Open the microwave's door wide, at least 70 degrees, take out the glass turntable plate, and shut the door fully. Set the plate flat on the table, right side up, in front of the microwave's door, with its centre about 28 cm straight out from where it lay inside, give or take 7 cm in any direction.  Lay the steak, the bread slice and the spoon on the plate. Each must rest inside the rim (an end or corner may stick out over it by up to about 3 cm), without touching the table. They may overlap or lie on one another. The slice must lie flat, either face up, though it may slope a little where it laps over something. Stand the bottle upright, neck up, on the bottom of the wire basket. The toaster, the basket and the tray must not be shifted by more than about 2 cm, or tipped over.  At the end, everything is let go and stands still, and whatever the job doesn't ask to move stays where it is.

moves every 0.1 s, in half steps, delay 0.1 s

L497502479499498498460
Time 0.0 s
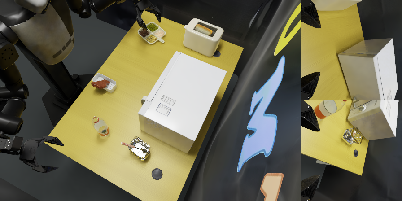C563 R402745306581558494491501400093e331737384 L504746496549559436421499439093e395734525

L494504461499498498460
L486506418498498496463
L483508393499496494479
L475508367496496493493e460508464
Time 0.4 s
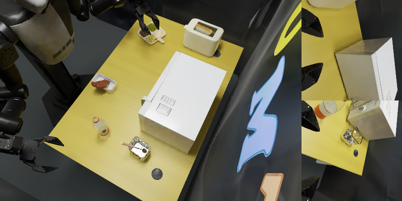C563 R402745306581558494491501400093e331737384 L503747483554557438424501435053e392736520

L473510364495496494500e462504472
L465510361496498495500
L464508359496498495500
L464504357496498495500
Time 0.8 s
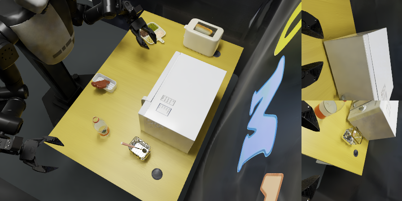C563 R402745306581558494491501400093e331737384 L499749457560553440428504431051e386738512

L462504358495496498500e489504463
L458500360493496499500e500504473
L455498364496498500500
L455498364496498500500
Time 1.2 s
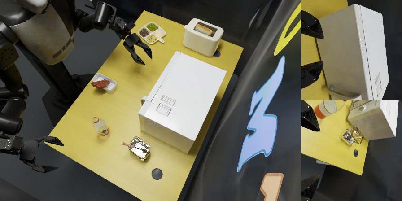C563 R402745306581558494491501400093e331737384 L493750432565551443432504426051e385739503

L455498362496498500500
L455500366496498502500
L456498365496498502500
L468502375497498499500
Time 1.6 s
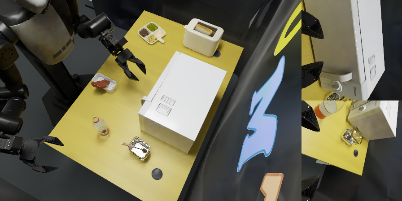C563 R402745306581558494491501400093e331737384 L484750405567549444435501424051e390739496

L477506384497498499500
L503520410
L526530430
L535530458
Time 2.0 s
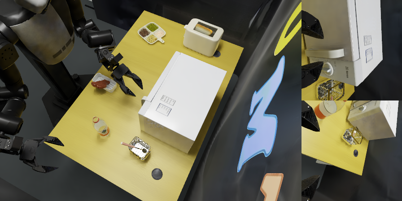C563 R402745306581558494491501400093e331737384 L485753386568548444436500423051e400739489

L530526470
L526520476e547494501
L523518480e552494506
L519512493
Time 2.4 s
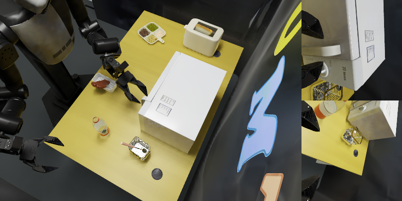C563 R402745306581558494491501400093e331737384 L490757381567548444436500423051e407739487

L505506497
hold
hold
hold
L500500500500498500460
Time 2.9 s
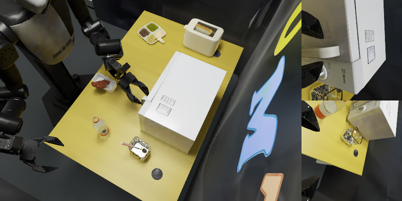C563 R402745306581558494491501400093e331737384 L491758380567548444436500423051e410738488

L500500500500498500460
L497500499500500500460
L506502508500498500476e530496521
L494502519500504500477e537496544
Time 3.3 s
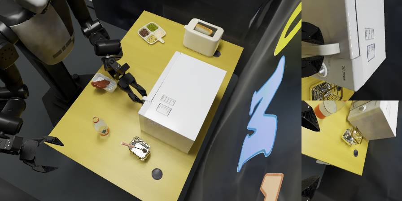C563 R402745306581558494491501400093e331737384 L489758380567549443436498423024e411738490

L484500526503510496477
L469500537501514497477
L462500545502518499490
L449500563502526499490e521484612
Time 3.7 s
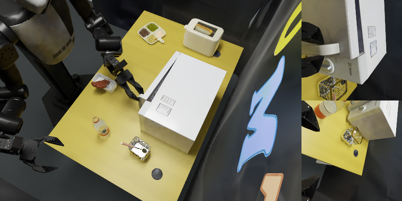C563 R402745306581558494491501400093e331737384 L482758385560548436427499431024e414737503

L438500577502532499490e520472637
L435500594502536499490
L437502602502538499490
L446502609502538499490
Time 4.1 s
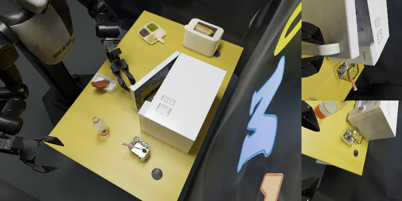C563 R402745306581558494491501400093e331737384 L468758401540548422411499454024e417728529

L453502612502538499490
L461502617502538499490e503376630
L469502618502538499490e504366609
L480502619502536499490
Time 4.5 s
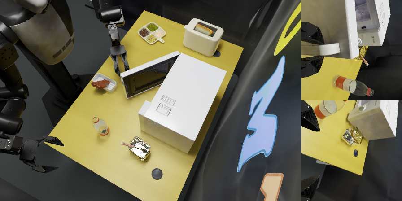C563 R402745306581558494491501400093e331737384 L458758423515548413401499483024e418706555

L487502620502536499490
L496502620502536499490
L505502620503536501490
L515500617501536502490
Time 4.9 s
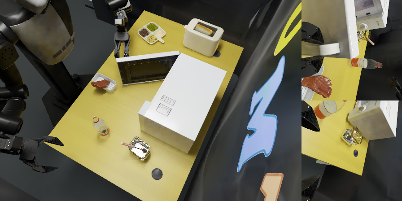C563 R402745306581558494491501400093e331737384 L455758448489549413401501513024e419687566

L523500616499536503490e490500503
L532500611499534503490e517504494
L538500609498534501490
L545500601498534501490
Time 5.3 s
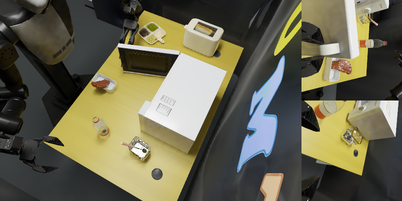C563 R402745306581558494491501400093e331737384 L459758472464549420409501541024e421685565

L548500594499534503490
L540500567501526502490
L530500543498516501490e515544477
L514498515496506502490e500534487
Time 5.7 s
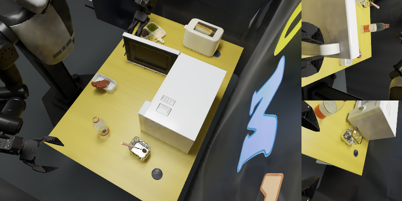C563 R402745306581558494491501400093e331737384 L467758488449550430419500559024e431687561

L504498500
L502500495
L502500495
L502498495
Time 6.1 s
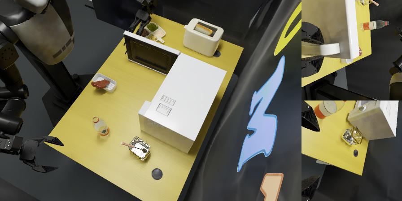C563 R402745306581558494491501400093e331737384 L467758488447549431420500560024e431690559

L502498495
L502500495
L500500496
L502498495
L502498495
L502500495
L502500495
L502498495
L502498495498496501520
L503498496498496501520
L512488510498496501517
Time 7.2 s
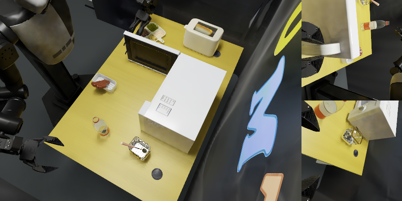C563 R402745306581558494491501400093e331737384 L467759488448549431420499560035e431690559

L524474522497498499507
L536452524493494499500
L546430517486486498500
L541412484478478495500e506432517
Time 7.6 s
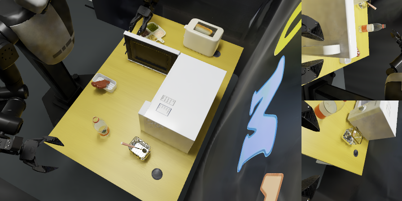C563 R402745306581558494491501400093e331737384 L472750493451545426417502556042e431686561

L532402451471472492500e477448527
L523418420486484480500
L531430400497490466500
L536438382506502453500
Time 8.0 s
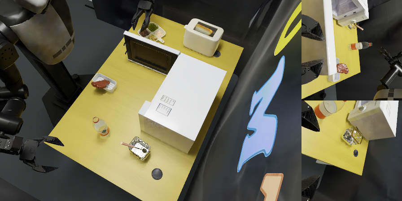C563 R402745306581558494491501400093e331737384 L480735479468544416412519543042e429679564

L532454380515508448500
L530462374521512447500
L528466371525514446500
L527474369526516445500
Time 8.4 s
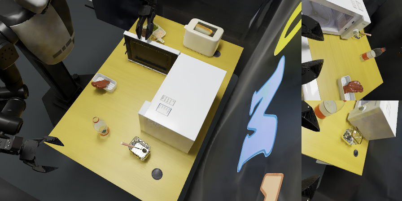C563 R402745306581558494491501400093e331737384 L488731456486567427426542552042e437671560

L524480368526514445500
L524508377523504447500
L522534382519498448500
L514574406512488456500
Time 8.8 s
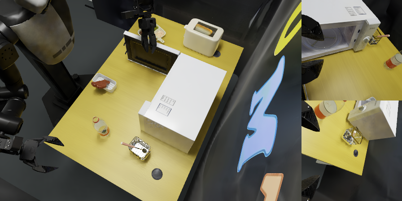C563 R402745306581558494491501400093e331737384 L499732432517578440446558561042e453658546

L510598424504480462500
L503622447496472473500
L499628456491472478500
L500634464488470479500
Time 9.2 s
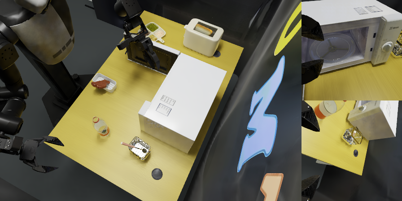C563 R402745306581558494491501400093e331737384 L506752421549568445452574547042e466661523

L507632463488466479500
L504626467487468482500
L503616465488470484500
L503588479490478489500
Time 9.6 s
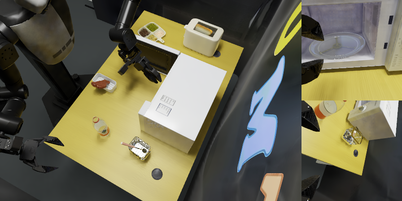C563 R402745306581558494491501400093e331737384 L511775415572552454457586529042e469685505

L497560481493486495500
L497528490496492497500
L492512493
L493502495
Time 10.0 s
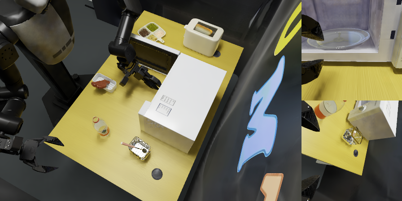C563 R402745306581558494491501400093e331737384 L511782413577548457458588524042e465697498

L494502496
L493502495
L494502496
L496500497
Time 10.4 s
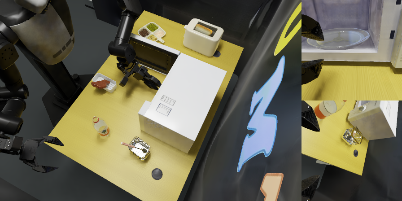C563 R402745306581558494491501400093e331737384 L510782413577548457458588524042e465697498

hold
hold
L509504491497500495481
L520508486493498490481
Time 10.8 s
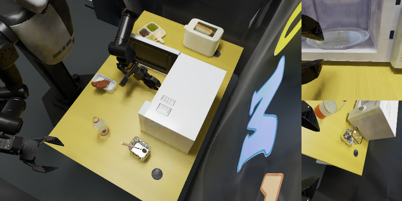C563 R402745306581558494491501400093e331737384 L511782412577547457459588523038e464698497

L531512485492498484485
L535514485490500480494
L531512487492500484500
L528512493496498487500
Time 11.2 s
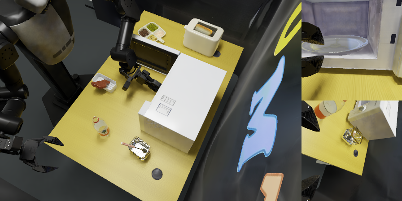C563 R402745306581558494491501400093e331737384 L517784408582534454470594516023e462703493

L524504490497500490500
L520504490497500495500
L519498493
L513496496
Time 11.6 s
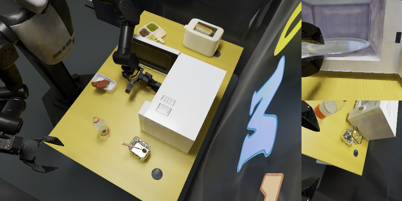C563 R402745306581558494491501400093e331737384 L521785406584529454474596514023e460705491

L510484497500500496500
L510476497
L509472496497500495500
L511472495497500495500
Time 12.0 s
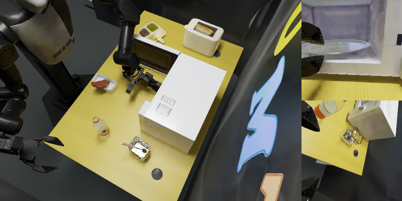C563 R402745306581558494491501400093e331737384 L522782406584528454475596513023e461704490

L513478494
L516480492
L521482492
L522484491
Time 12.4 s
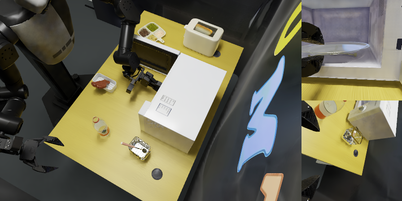C563 R402745306581558494491501400093e331737384 L523781405584528454475596513023e461704490

L524486490
L523486489
L522486489
L522486491
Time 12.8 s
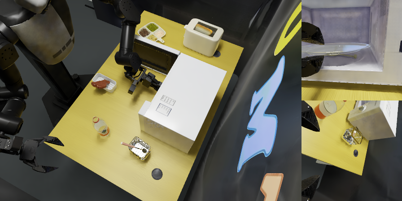C563 R402745306581558494491501400093e331737384 L526781403584528454475596513023e461703489

L522488491
L524488490
L522492489
L522492491
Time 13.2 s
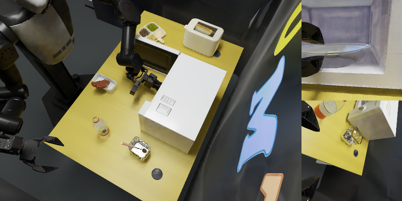C563 R402745306581558494491501400093e331737384 L528781402584528454475596513023e461703487

L515492495
L510490497
L507490496
L507490496
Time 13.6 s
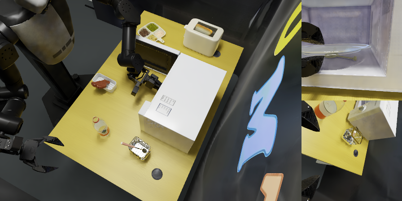C563 R402745306581558494491501400093e331737384 L530781401584527454476596513023e461703486

L508490498
L506490499
L506492499
L504494500
L503496501
hold
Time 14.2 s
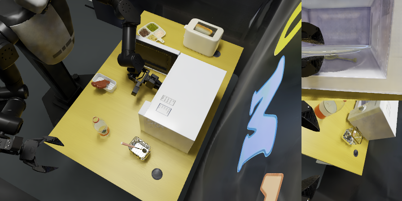C563 R402745306581558494491501400093e331737384 L530780401584527454477596513023e461703486

hold
hold
hold
L500504500500500500477
L498508501500500500477
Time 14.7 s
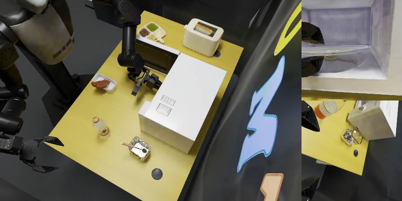C563 R402745306581558494491501400093e331737384 L530780401585526454477597513017e461703486

L496512502500500500485
L496510500499500498493
L492500502499500498493
L488490503497500499493
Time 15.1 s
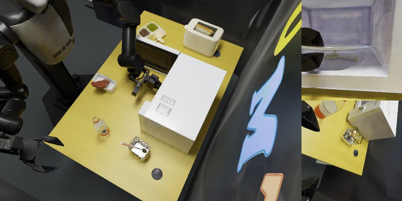C563 R402745306581558494491501400093e331737384 L530781402585525454478597513009e461704487

L481476507496502497493
L480464510
L473468513
L464476518
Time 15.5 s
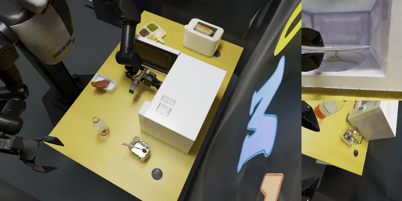C563 R402745306581558494491501400093e331737384 L526777405585524453479597512009e462702492

L441482529498504501493
L422482541499508503493
L410486548500508504493
L407488550503508505493
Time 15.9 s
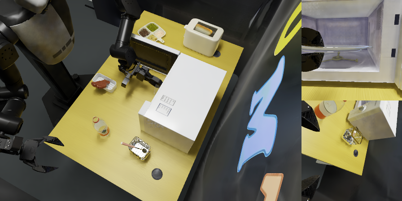C563 R402745306581558494491501400093e331737384 L512773413583525450479597513009e463701501

L407490548502508504493
L406494548500510504493e484510563
L406502553500512504493e482508564
L407504555500514504493
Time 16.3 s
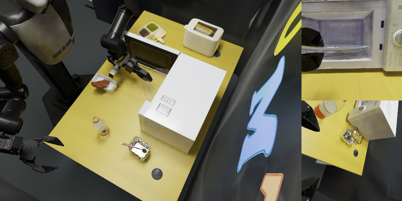C563 R402745306581558494491501400093e331737384 L494772424579528445477596516009e461701512

L408506554501516502493
L407512555501518502493
L418526547502516504493
L430536539504512507493
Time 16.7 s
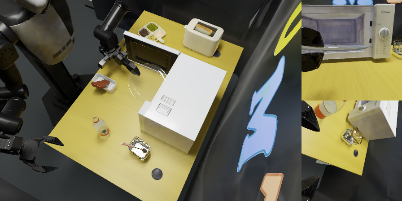C563 R402745306581558494491501400093e331737384 L477775434572529437478596520009e459701521

L452550526506506508493
L467560514506504508493e484524503
L482556504505502506493e486524498
L488544503504500507493
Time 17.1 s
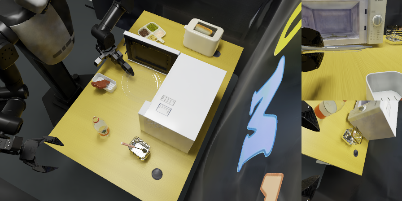C563 R402745306581558494491501400093e331737384 L470786439568537437474593526009e456703523

L495532498
L496528497502500504493
L495528498
L495528498504500505494
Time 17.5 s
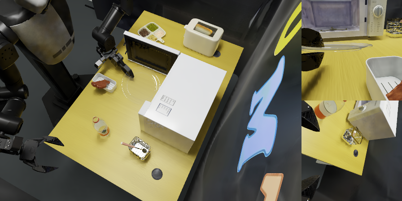C563 R402745306581558494491501400093e331737384 L470791438567538437473593526007e456705521

L491524504504500505494
L490518507504500505494
L490516507503500505493
L488516508503500505493
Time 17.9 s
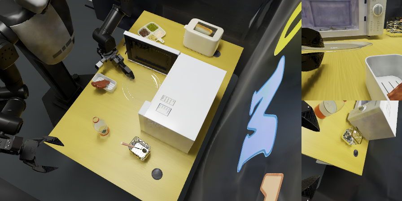C563 R402745306581558494491501400093e331737384 L470792438567538437472592526008e455706520

L488516508504500505493
L488514508504500505493
L490514507
L492510506
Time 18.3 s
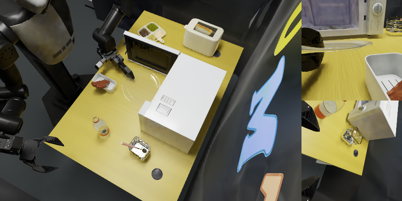C563 R402745306581558494491501400093e331737384 L470793438567539437472592527009e455706520

L494506505
L497504504
hold
hold
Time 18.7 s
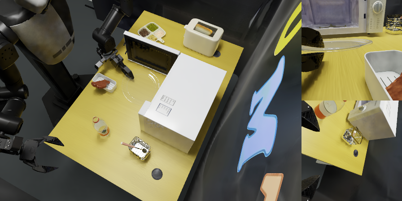C563 R402745306581558494491501400093e331737384 L469794438566540437471592528009e456706520

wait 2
L506500495509500509540
L513498489518500518540
L518480478518500518532
L518482478520500522514
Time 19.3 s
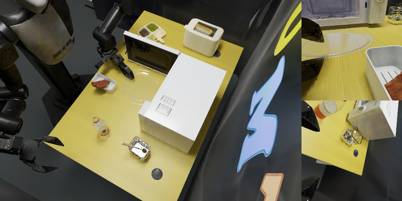C563 R402745306581558494491501400093e331737384 L469797439560557444459582539044e459701519

L509490487521500525500
L502494495524502526500
L490492507515502517500
L481490516508502507500
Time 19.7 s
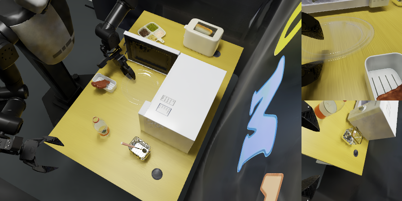C563 R402745306581558494491501400093e331737384 L467798440547576455444565552048e464693517

L477480518502498504500
L480470514496496502500
L500434491494486510500
L514410480494478519500
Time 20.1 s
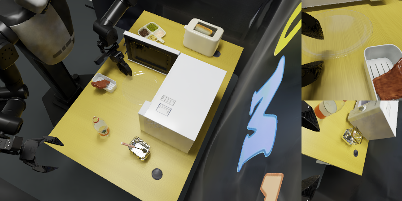C563 R402745306581558494491501400093e331737384 L460794447542582462436557551048e464689521

L538368455487470520500
L541356460488466526500
L556344464482468522500
L566346481479470517500
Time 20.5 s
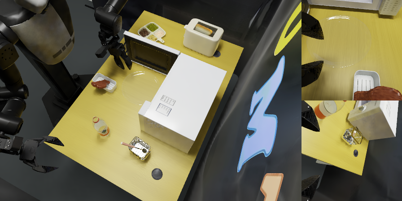C563 R402745306581558494491501400093e331737384 L463770443531589466415542533048e462679530

L573358509476474510500
L580366527472478507500
L584378553470482503500
L589386563468484498500
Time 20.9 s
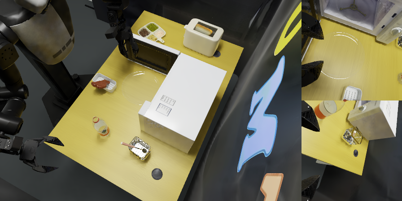C563 R402745306581558494491501400093e331737384 L474746449526586455407535513048e449668550

L584398577470484499500
L587404582470486499500
L598446590474492497500
L602490599479500497500
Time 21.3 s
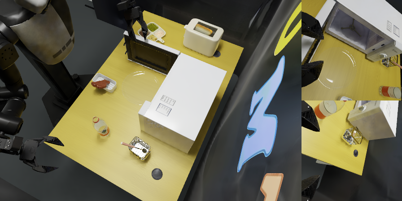C563 R402745306581558494491501400093e331737384 L489729463526575439406534502048e426665567

L576562583492508502500
L561608561502514499500e530520490
L533612531506518499500e549522483
L526594516506514499500
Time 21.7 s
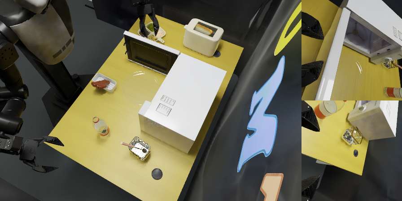C563 R402745306581558494491501400093e331737384 L500745475518573434406533511048e423667568

L505550478503510496500
L486522453
L475500434498502492500
L473496431496502491500
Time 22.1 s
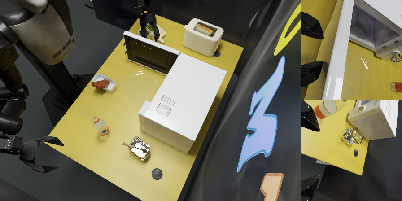C563 R402745306581558494491501400093e331737384 L498753468517574435407534514048e430668565

L469494410494502487500
L470494394492500484500
L474492375490502480500
L485492369490502480500
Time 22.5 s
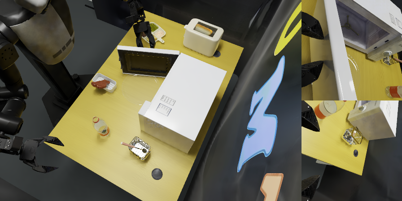C563 R402745306581558494491501400093e331737384 L493753449526569432411544510048e439669559

L506490366490502480500
L523492370492502479500
L541492389494502478500
L549488405495500480500
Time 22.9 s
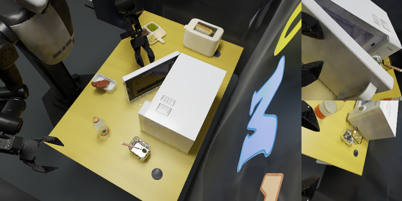C563 R402745306581558494491501400093e331737384 L495753425533561428417555508048e454671545

L551488431495498485500e548496434
L543488448496498487500e533494448
L539490470497498490500
L529490477498500492500
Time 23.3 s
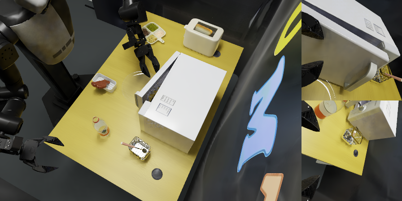C563 R402745306581558494491501400093e331737384 L502753415538558428420560506048e462672534

L529488481499500494500
L528486480497500495500
L522484487497498495500
L516484492497498495500
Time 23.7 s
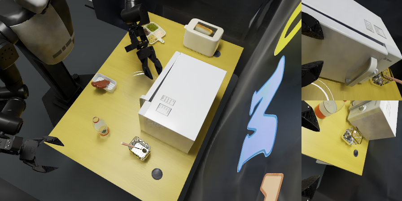C563 R402745306581558494491501400093e331737384 L505753412538558428421561506048e464672532

L510486493
L510486493
L510486493
L510486493
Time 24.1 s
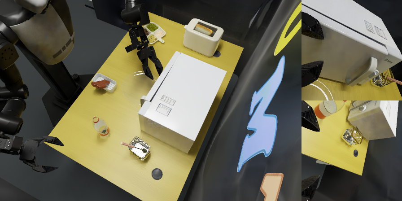C563 R402745306581558494491501400093e331737384 L506753412539557428421561506048e464672531

L508488494
L505492497
L504494498
L504496498
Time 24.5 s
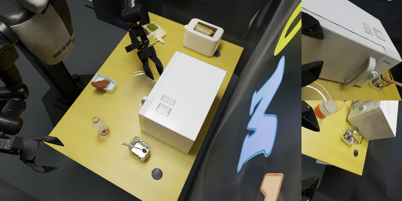C563 R402745306581558494491501400093e332737385 L506752412540556428422562506048e464672532

L502496499
L502496499
L502498499
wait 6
R511500504505508491460 L485502505502504504540
R521500506509516482460 L465508510504506507540
R537498513515530468460e490504561 L427520520508512516537
R549496514519540457475e431492572 L396534529511518523519
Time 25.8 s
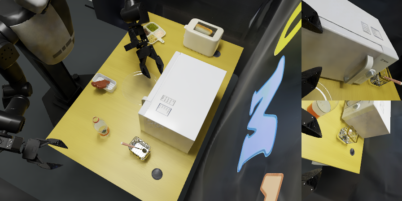C563 R408744305588546485479510403055e330737391 L500752413534559427420559510085e463671534

R549510527524540459489 L382536536513520527508
R555514531528544457500 L374538537514520529500
R579526544531532481500e448482530 L369538537514522529500
R597544557536520505500e513504494 L367538538514522529500
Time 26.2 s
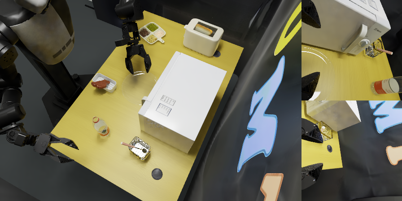C563 R419746309590530467458532415045e322736397 L476758419511570429413542527093e460671539

R598528559523494529500 L370536539514522529500
R586510543512480539500 L368536540515522531500
R572498525505474542500e588496352 L368534540515520531500
R570502524505472542500e577468329 L366534539515520531500
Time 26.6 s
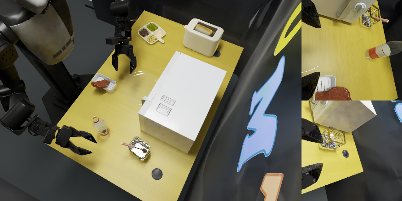C563 R436754321579558482457532416045e330735381 L452764426487576436413522543093e458671541

R562506518504472545500 L372534538514520529500
R556518519508470547500e559400311 L382532536513520527500
R553526523509468556500e582374317 L408524530511516522500
R552526519508466563500e615352339 L431518523508510516500
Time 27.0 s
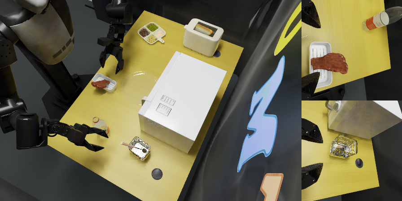C563 R448756327563578499466526410045e344723352 L432769432468577445417505555093e459673540

R537522508506474553500e610370388 L458510514504506509500
R525512497501484538500e589400436 L474504511503502505500
R513504496499492516500 L484502508
R505500497 L487504509
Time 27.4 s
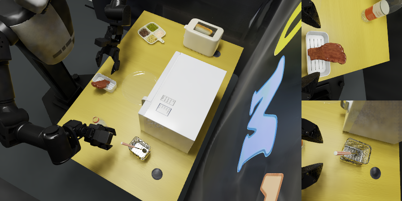C563 R454759329540591509473521406045e359705335 L428770432465577446418502557093e459673539

R497502495 L487504509
L487504509
L489504505
L495502503
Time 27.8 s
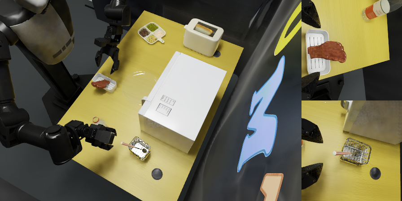C563 R453760329540591508473521406045e360704335 L427770433464577447418501557093e459673539

hold
hold
hold
R511508499501500506500 L493518490
R520518499502498513500 L485534478500498500500
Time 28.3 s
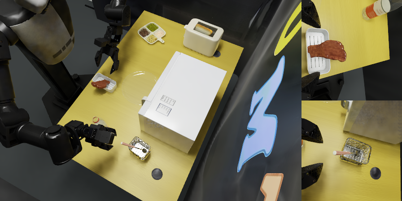C563 R453760328538592508472520406045e364702335 L426772433464577447418501557093e460675537

R538528501502496517500 L477554467501496502500
R546534498502496523500 L472564460501494502500
R542528499502496517500 L476554465
R532518498498498510500 L480540472
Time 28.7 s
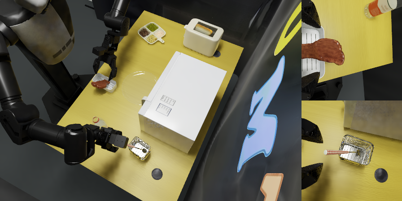C563 R461767328526596512472519406045e376694336 L421783426465577446416499554093e464681527

R523520498 L489532474
R523522502e527470505 L489528477
R521522501e521472503 L496516487
R511522490 L499504494
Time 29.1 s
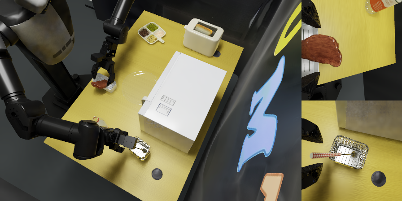C563 R466771328524596511472518406045e383689337 L418788422465577447416499554093e465685521

R507512496 L505500496
R506502504 L505498496
R504500503 L505498496
R504500503 L505498496
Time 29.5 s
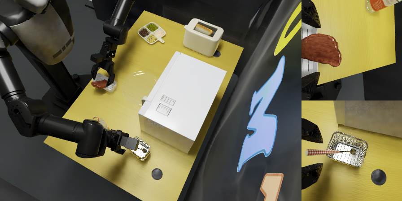C563 R467773327523597511471517406045e385687338 L418788422465577446416499554093e466686521

R504500503 L504500498
R504500503
hold
hold
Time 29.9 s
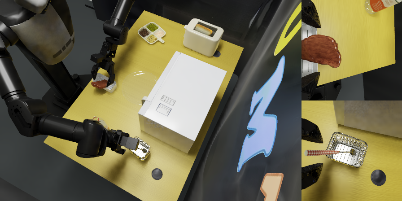C563 R467773327523597511472517406045e385687338 L419788422465577446416499554093e466686521

hold
hold
R499500503500500500460 L500500500499500498460
R498500501500500500460 L500498500500500500460
R498500501501500502465 L498498501500500500460
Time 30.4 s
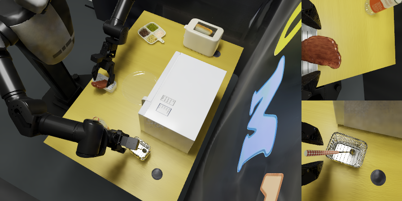C563 R467773327523597510472517406016e385687338 L419788422465577446416500554072e466686521

R498498501501500502484 L500498500500500500460
R487484502500500500488 L494484492500500500460
R477472502499500498488e464492473 L490470485500500500460
R467460501500502496488e443494461 L492452475499504498460
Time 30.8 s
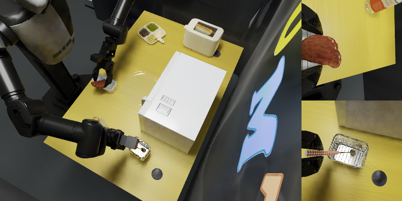C563 R465770329524596512472519406013e381687336 L418786421466577446415499553068e466684520

R457458494497500495490 L497444475500506496490
R453448501498500477490 L519436484503518488490
R449440505496500460490 L540434496506530481490
R433440504494498447490 L581444494510542471490
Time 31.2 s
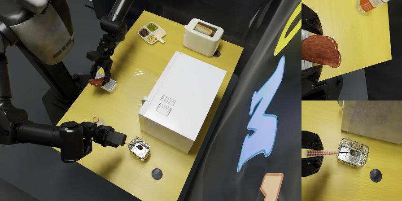C563 R457758328540591508473520406013e358687328 L421775420464582454423502564068e469676515

R433440513493496441490 L606458493514552464490
R437462513493496459490 L627490487516554463490
R448486517497496475490 L629518481517554463490
R473498509498498487490 L633534484519552462490
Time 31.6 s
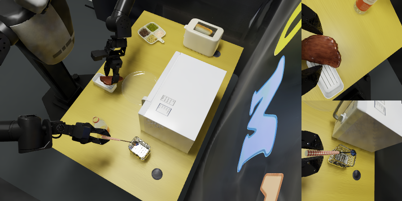C563 R449747329570571506482525405013e325680325 L443772418473593477456509589068e472664504

R482510504 L627534482518554464490
R499502503 L625538483517550467490
L619540484515546468490
L594552487513534476490
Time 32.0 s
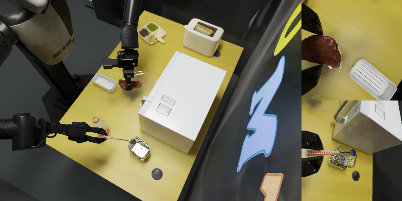C563 R446748330570571506483525405013e321676325 L468778414491599495495504600068e472663487

L571562490510522484490e490546447
L543572492505510493490e490560462
L522576491
L510558493
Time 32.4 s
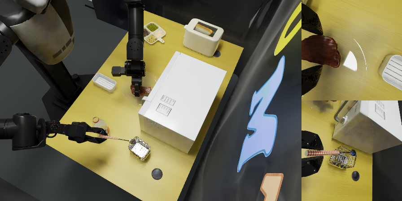C563 R446748330570571506483525405013e321676325 L478792412498600499505501600068e470670478

L505542497
L502532499
L501532502
L499520503e496524502
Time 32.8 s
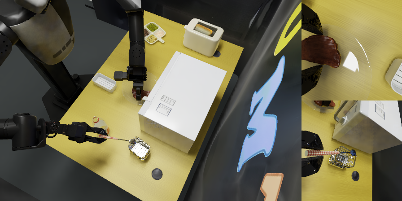C563 R446748330570571506483525405013e321676325 L479799411498600499505501600068e468676476

L501508502e498514505
hold
hold
hold
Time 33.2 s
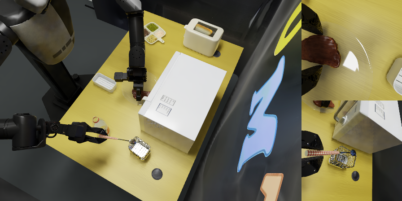C563 R446748330570571506483525405013e321676325 L479800412498600500505500600068e468678476

hold
R494492519501502502490 L500498500500500500520
R489482537503504501490 L500498500500500500520
R478466573503506501490 L500478500500500500517
R468458598504510503490 L500458500500500500509
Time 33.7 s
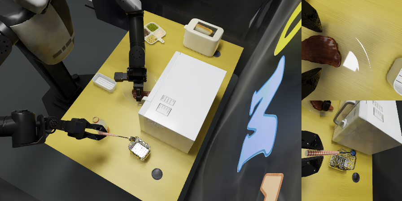C563 R445744336570571504479526406013e319673325 L479799412498600500505500600084e469676477

R466452621504508503490 L506430508498492501500
R465452624504506503490 L510412520495484504500
R477458631500502500490 L521410548492464511500e520456604
R489466632496500495490 L531418572487446515500e512468634
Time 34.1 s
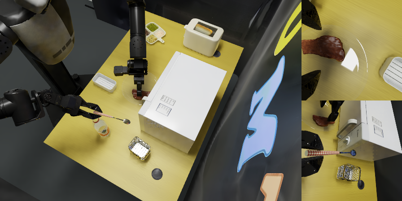C563 R439734359569572499472526407013e319673326 L481783416494600497491503600086e471669489

R512476643493494490490 L535422590485436519500
R527486641489488487490e583678533 L536420592483434520500
R544500639488484484490e599676556 L539420592483432520500
R554516629484484481490 L539422592485432519500
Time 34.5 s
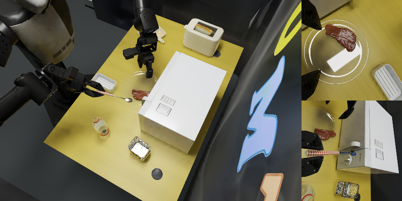C563 R445731385576565496479518404013e332698332 L488768435485597481445508583086e469663518

R554544620485484487490 L540420592485432519500
R553564612487484491490 L540420592483432520500
R546588593488488495490 L551428595481432516500
R540604583490492498490e524566580 L558434596481432511500
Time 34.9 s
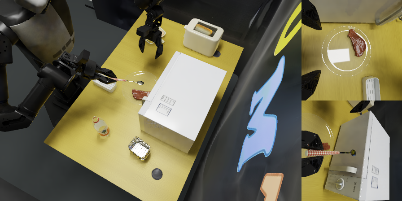C563 R457742406582557497490508401013e347720346 L497753454486591462411505546086e457663541

R534620570492494502490e512558579 L571448594481432507500
R532624565495496503490 L581456592482434504500
R527622551493498504490 L590470594483438502500
R525618550495496503490 L598480590483440497500
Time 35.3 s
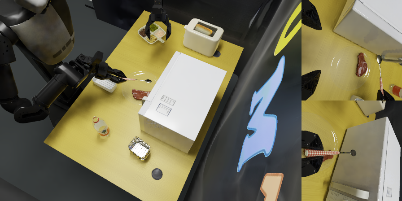C563 R465765418583556496493502400013e351729360 L513744473504585448400504499086e445665555

R518610536 L600490591484442495500
R507604523497498504490e492522548 L602492590486444494500
R498596510e485520543 L602494590486444494500
R494592505 L601494588484444495500
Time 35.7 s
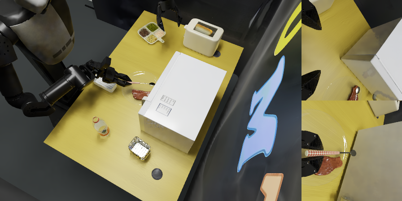C563 R469785424583556496495501400013e352733369 L534742491530578445409506458086e440667559

R495572498 L598498590484444495500
R493550504 L597500593486444494500
R497534504 L589502586488448495500
R495534504 L583502578489452496500
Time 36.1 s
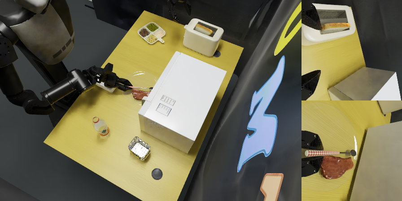C563 R469796423583556496495500400013e351735372 L554740508555569454434503425086e441667558

R496520502 L559504556492466497500
R495508503 L539506539496478500500
L516506519498490501500
L504504505
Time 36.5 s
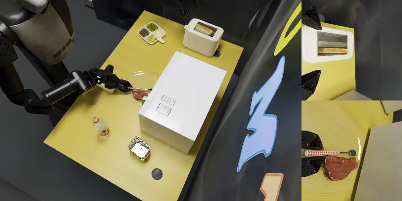C563 R468798423582557496495500400013e351735373 L564740517564567461448500414086e444667556

L498504501
L498506501
L497504499
L497504499
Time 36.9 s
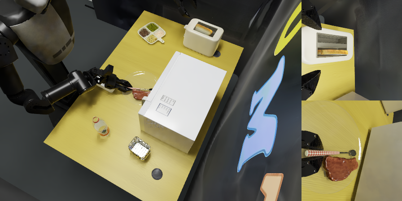C563 R468798424582557496495500400013e351735373 L564740517564567461448500414086e444666556

hold
hold
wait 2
R499500498500500500540 L505514496500500500464
R499500498500500500540 L511526490500500500464
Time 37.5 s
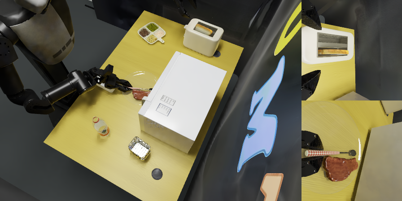C563 R468798424582556496495501400017e351735373 L564741516564566461448500414082e446667555

R499480498498500501540 L520550486501500502470
R498460501498500501540 L527564482503500501486
R502424499501500497540 L522562485
R500402496501500497533 L517548489
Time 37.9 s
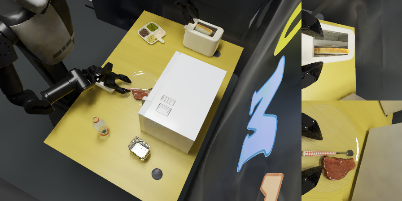C563 R467791424582557496495500400073e350734370 L569751512564567461448500415052e452667549

R502388486505494496519 L521534492
R501384479505490493508 L522530489
R496380460505488491500e474478448 L520526490
R493372459506484490500e471472445 L518522491
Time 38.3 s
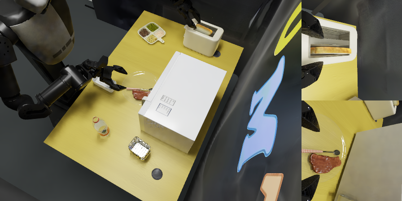C563 R466769421584555503502503400092e348729360 L573757510563567462448500415051e457669543

R485378438506484490500 L510512497
R479386426505482491500 L503504501
R466410403502484495500
R458428391501486497500e420406414
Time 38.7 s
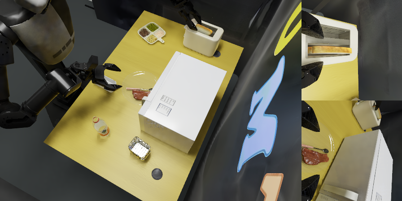C563 R460747407585551517515508402092e338717345 L574758509563567462448500415051e459671540

R448456381501488502500e404392427
R443470379502490504500
R439484376501490506500
R436488378499490507500
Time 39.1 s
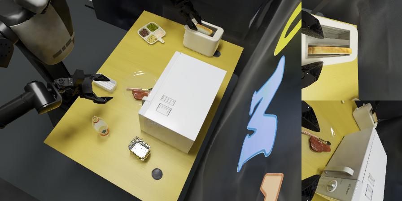C563 R449739385582551527525511404092e322689331 L574758509563567462448500414051e459671540

R436494373497490508500
R433500377498490510500
R427514378497492508500
R419524379496492506500e515382517
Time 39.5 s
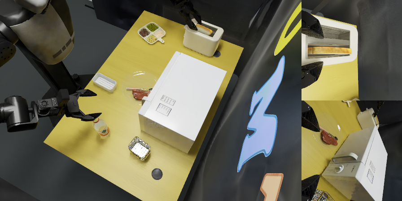C563 R437735361578552534533513406092e316655326 L574758509563567462448500414051e459671540

R410554404494498501500e501452511
R408578425489504496500
R407600465492508493500
R419604484490510489500
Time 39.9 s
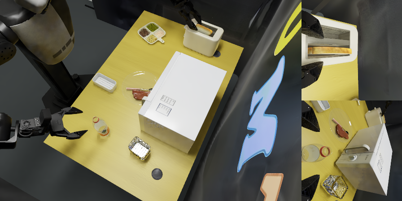C563 R420747346581550530533504406092e316648328 L574758509563567462448500414051e459671540

R438584501496508493500
R459558498498506496500
R482526495
R492512497
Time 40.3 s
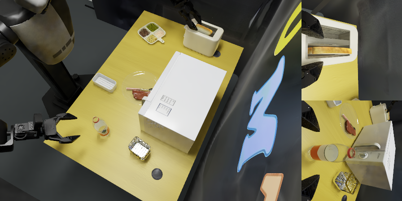C563 R411760347584547526529501404092e313658327 L574758509563567462448500414051e459671540

hold
hold
hold
R514508502 L502500499500500500460
R529516508 L502500499500500500460
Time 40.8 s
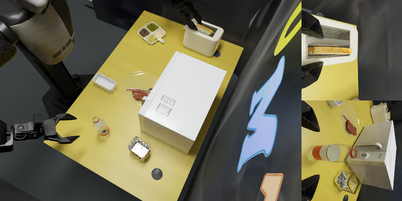C563 R412761347584548526529501404092e313661327 L574758510563567462448500414043e459671540

R554522516 L501498497500500500460
R570528519 L499498498500500500476
R567520518 L499484498500500500489
R555512513 L501470502500500500492
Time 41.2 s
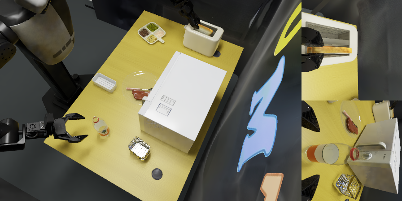C563 R423767351584548526529501404092e312671328 L573758510563568462448500414009e458670541

R544512508 L504436498499500498492
R537512508 L503416496499500498492
R535512507 L506402495
R535512507 L506404495
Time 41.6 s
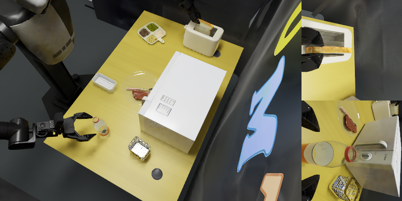C563 R430770353584548526529501404092e313681329 L573744510563568462448500414009e456666545

R532510507 L505424496
R530510507 L505444496
R519504502 L501472497
R509498500 L501488497
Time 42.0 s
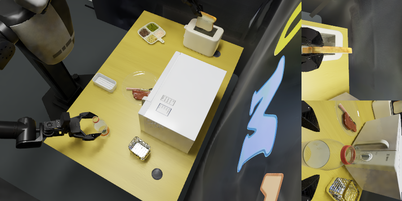C563 R435773355584547526529501404092e314686330 L574733509564567462448500414009e454663547

hold
hold
hold
R502498499499500498460 L485498492503504496492
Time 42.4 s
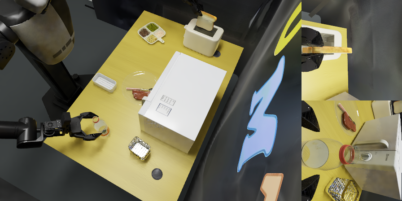C563 R435772354584547526529501404092e314687330 L574733509564567462448500414009e452663549

R500498500499500498460 L469498482507510492492
R499500498500500500460 L434498461512518483492
R499500498500500500460 L409496446517524476492
R499482498500500500460 L389498432521530474492
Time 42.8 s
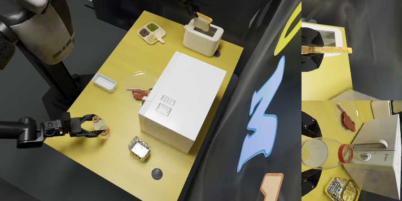C563 R435772354585547526529500404063e314685330 L562734504567564462440516421009e443666556

R499464498500500500460 L383496428522532472492
R508444498500504500460 L379498426522532472492
R514436497500508500490 L378504428522532472492
R538430490499520498490 L378510428522532472492
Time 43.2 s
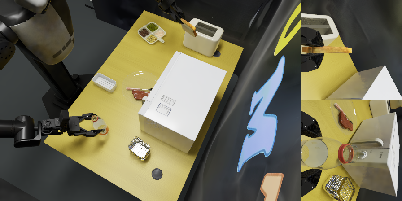C563 R436763353585548523526501403063e314681329 L540733491571556457431543442009e428672566

R554432483499530498490 L377520431524532472492
R578422477500540496490 L377536431525534474492
R594414469500550496490 L379544430524534472492e469506509
R607416468502550495490 L382560433527532473492e490502503
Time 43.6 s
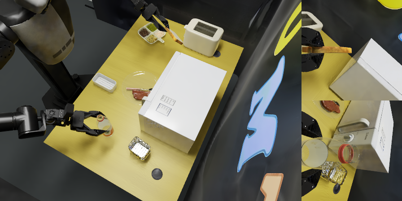C563 R449752345587549494494499400062e319684329 L518736477573547450435569469009e419674569

R612422461501548493490 L384570432527534473492
R616442445499544494490e601622533 L390578434527534473492
R615462435500538496490e615606539 L391588437528534475492
R606480430502532495490 L391592436529534477492
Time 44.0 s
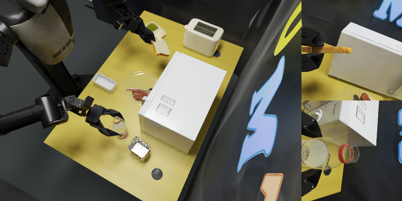C563 R471743335581548467463499407062e335703333 L498748464571540443450587498009e428674564

R599492429502528495490 L393592437530534474492
R569500446499520498490 L404586440525532479492
R548500466500512500490 L415586446523528484492
R523498482 L441586453516520488492
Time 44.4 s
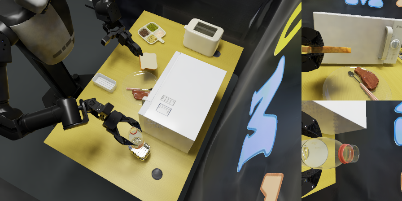C563 R486742324576547456450500414062e351712339 L481764454567539436468592523009e450679548

R508498494e509508509 L457584450510514493492
Re502508508 L479580461505506497492
L488574466
L495558480
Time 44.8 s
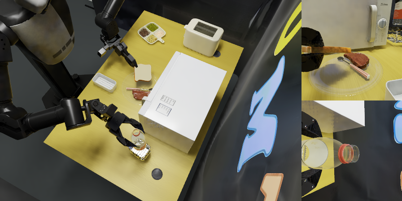C563 R487742323576547455449500414062e354713340 L476780445564539434473592528009e458690533

L497542490
L500532496
L500532500
L500520500
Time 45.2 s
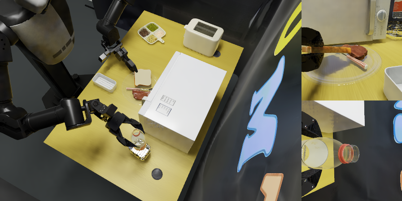C563 R487742323576547455449500414062e354713340 L475787444564539434473592528009e458696528

L500508500
hold
hold
hold
R500512500 L501504497509500509540
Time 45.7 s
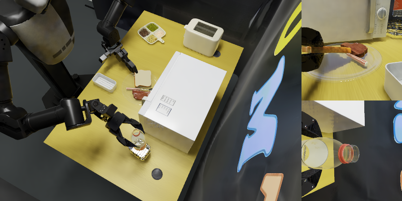C563 R487742323576547455449500414062e353713340 L475788444564539434473592528009e459695527

R500526500 L505508496518500518540
R497542504 L509500491521500521540
R497544504 L509502491525500523533
R497556504 L501500497525502523521
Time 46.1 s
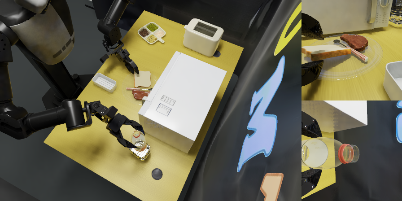C563 R487748323576547455449500414062e353715342 L476791444556560443458580542054e462690526

R498564501 L494498505524502522512
R497576504 L480496523518500518505
R497576504e499530530 L472490529512500512500
R497562504e500526527 L468472544506498508500
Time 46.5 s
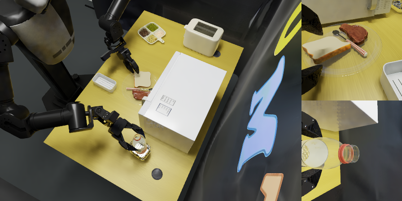C563 R487761323576546455449500414062e353718345 L473791447547574452449567553066e464681528

R496544502 L473448545498496505500
R499528498 L475430554495492504500
R498528501 L473420558493492504500
R499520503 L476436547495494503500
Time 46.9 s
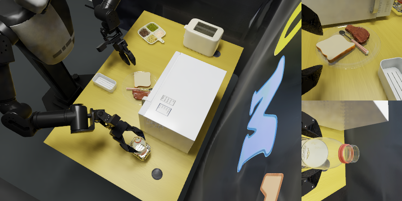C563 R487768323576547455449500414062e353721348 L468777457547573451445568549066e458674539

R498508501 L479456539496494502500
R498504501 L490476520e464492540
R498504501 L494496510e481502520
R498504501
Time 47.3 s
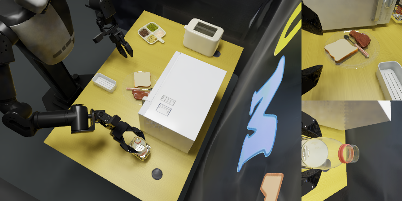C563 R487768323576547455449500414062e353721349 L465772461548573451444568547066e451670549

R498504501
hold
hold
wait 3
R498502501500500500531
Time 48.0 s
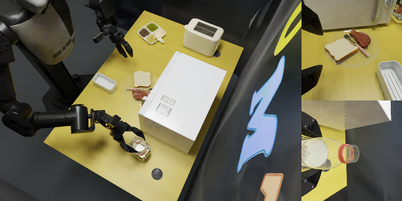C563 R487769323576547455449500414062e352721348 L465772462548573451444568547066e451670550

R498502501500500500531
R483490511500500500527
R470472517499500498513
R450458529
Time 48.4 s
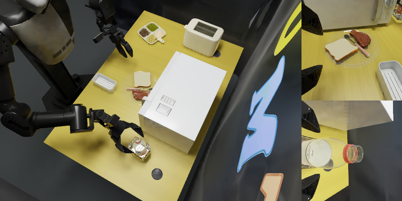C563 R484768325576547455449500414092e348721347 L465772462548573451444568547066e451670550

R434452539
R423444538
R418442533e420484490
R408436525e412474489
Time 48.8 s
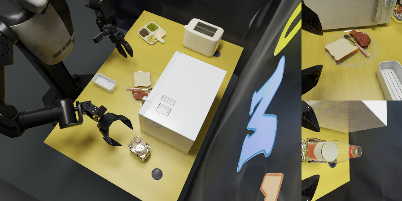C563 R468759332576547455449499414092e335717344 L465772462548573451444568547066e451670550

R399432521
R421446512
R447462510
R474480506
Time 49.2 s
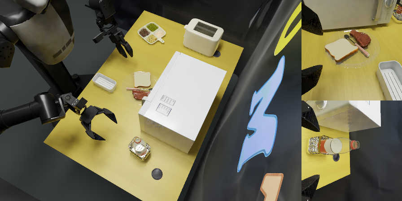C563 R452749335576548455449500414092e321710341 L465772462548573451444568547066e451670550

R494488501
R502492499
R502490499
R502490499
R502490499
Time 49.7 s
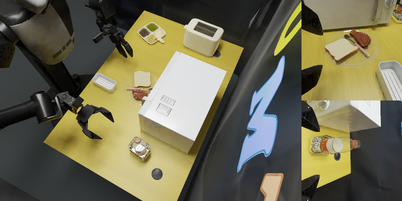C563 R451748335576547455449500414092e319708340 L465772462548573451444568547066e451670550

R502494499
hold
hold
hold
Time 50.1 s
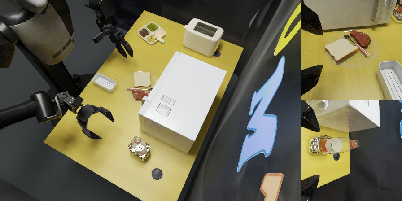C563 R451748335576547455449500414092e319708340 L465772462548573451444568547066e451670550

hold
hold
hold
hold
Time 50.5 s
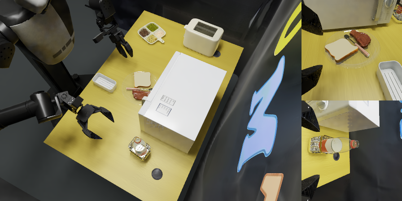C563 R451748335576547455449500414092e319708340 L465772462548573451444568547066e451670550

hold
hold
hold
hold
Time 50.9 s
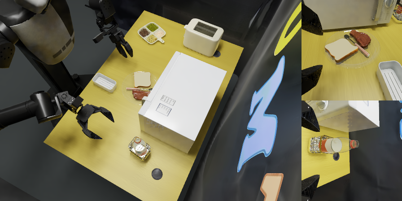C563 R451748335576547455449500414092e319708340 L465772462548573451444568547066e451670550

hold
hold
hold
hold
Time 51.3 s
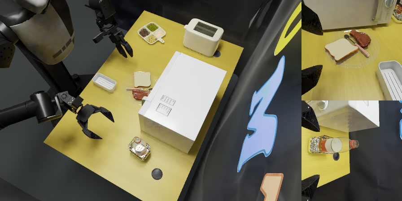C563 R451748335576547455449500414092e319708340 L465772462548573451444568547066e451670550

done
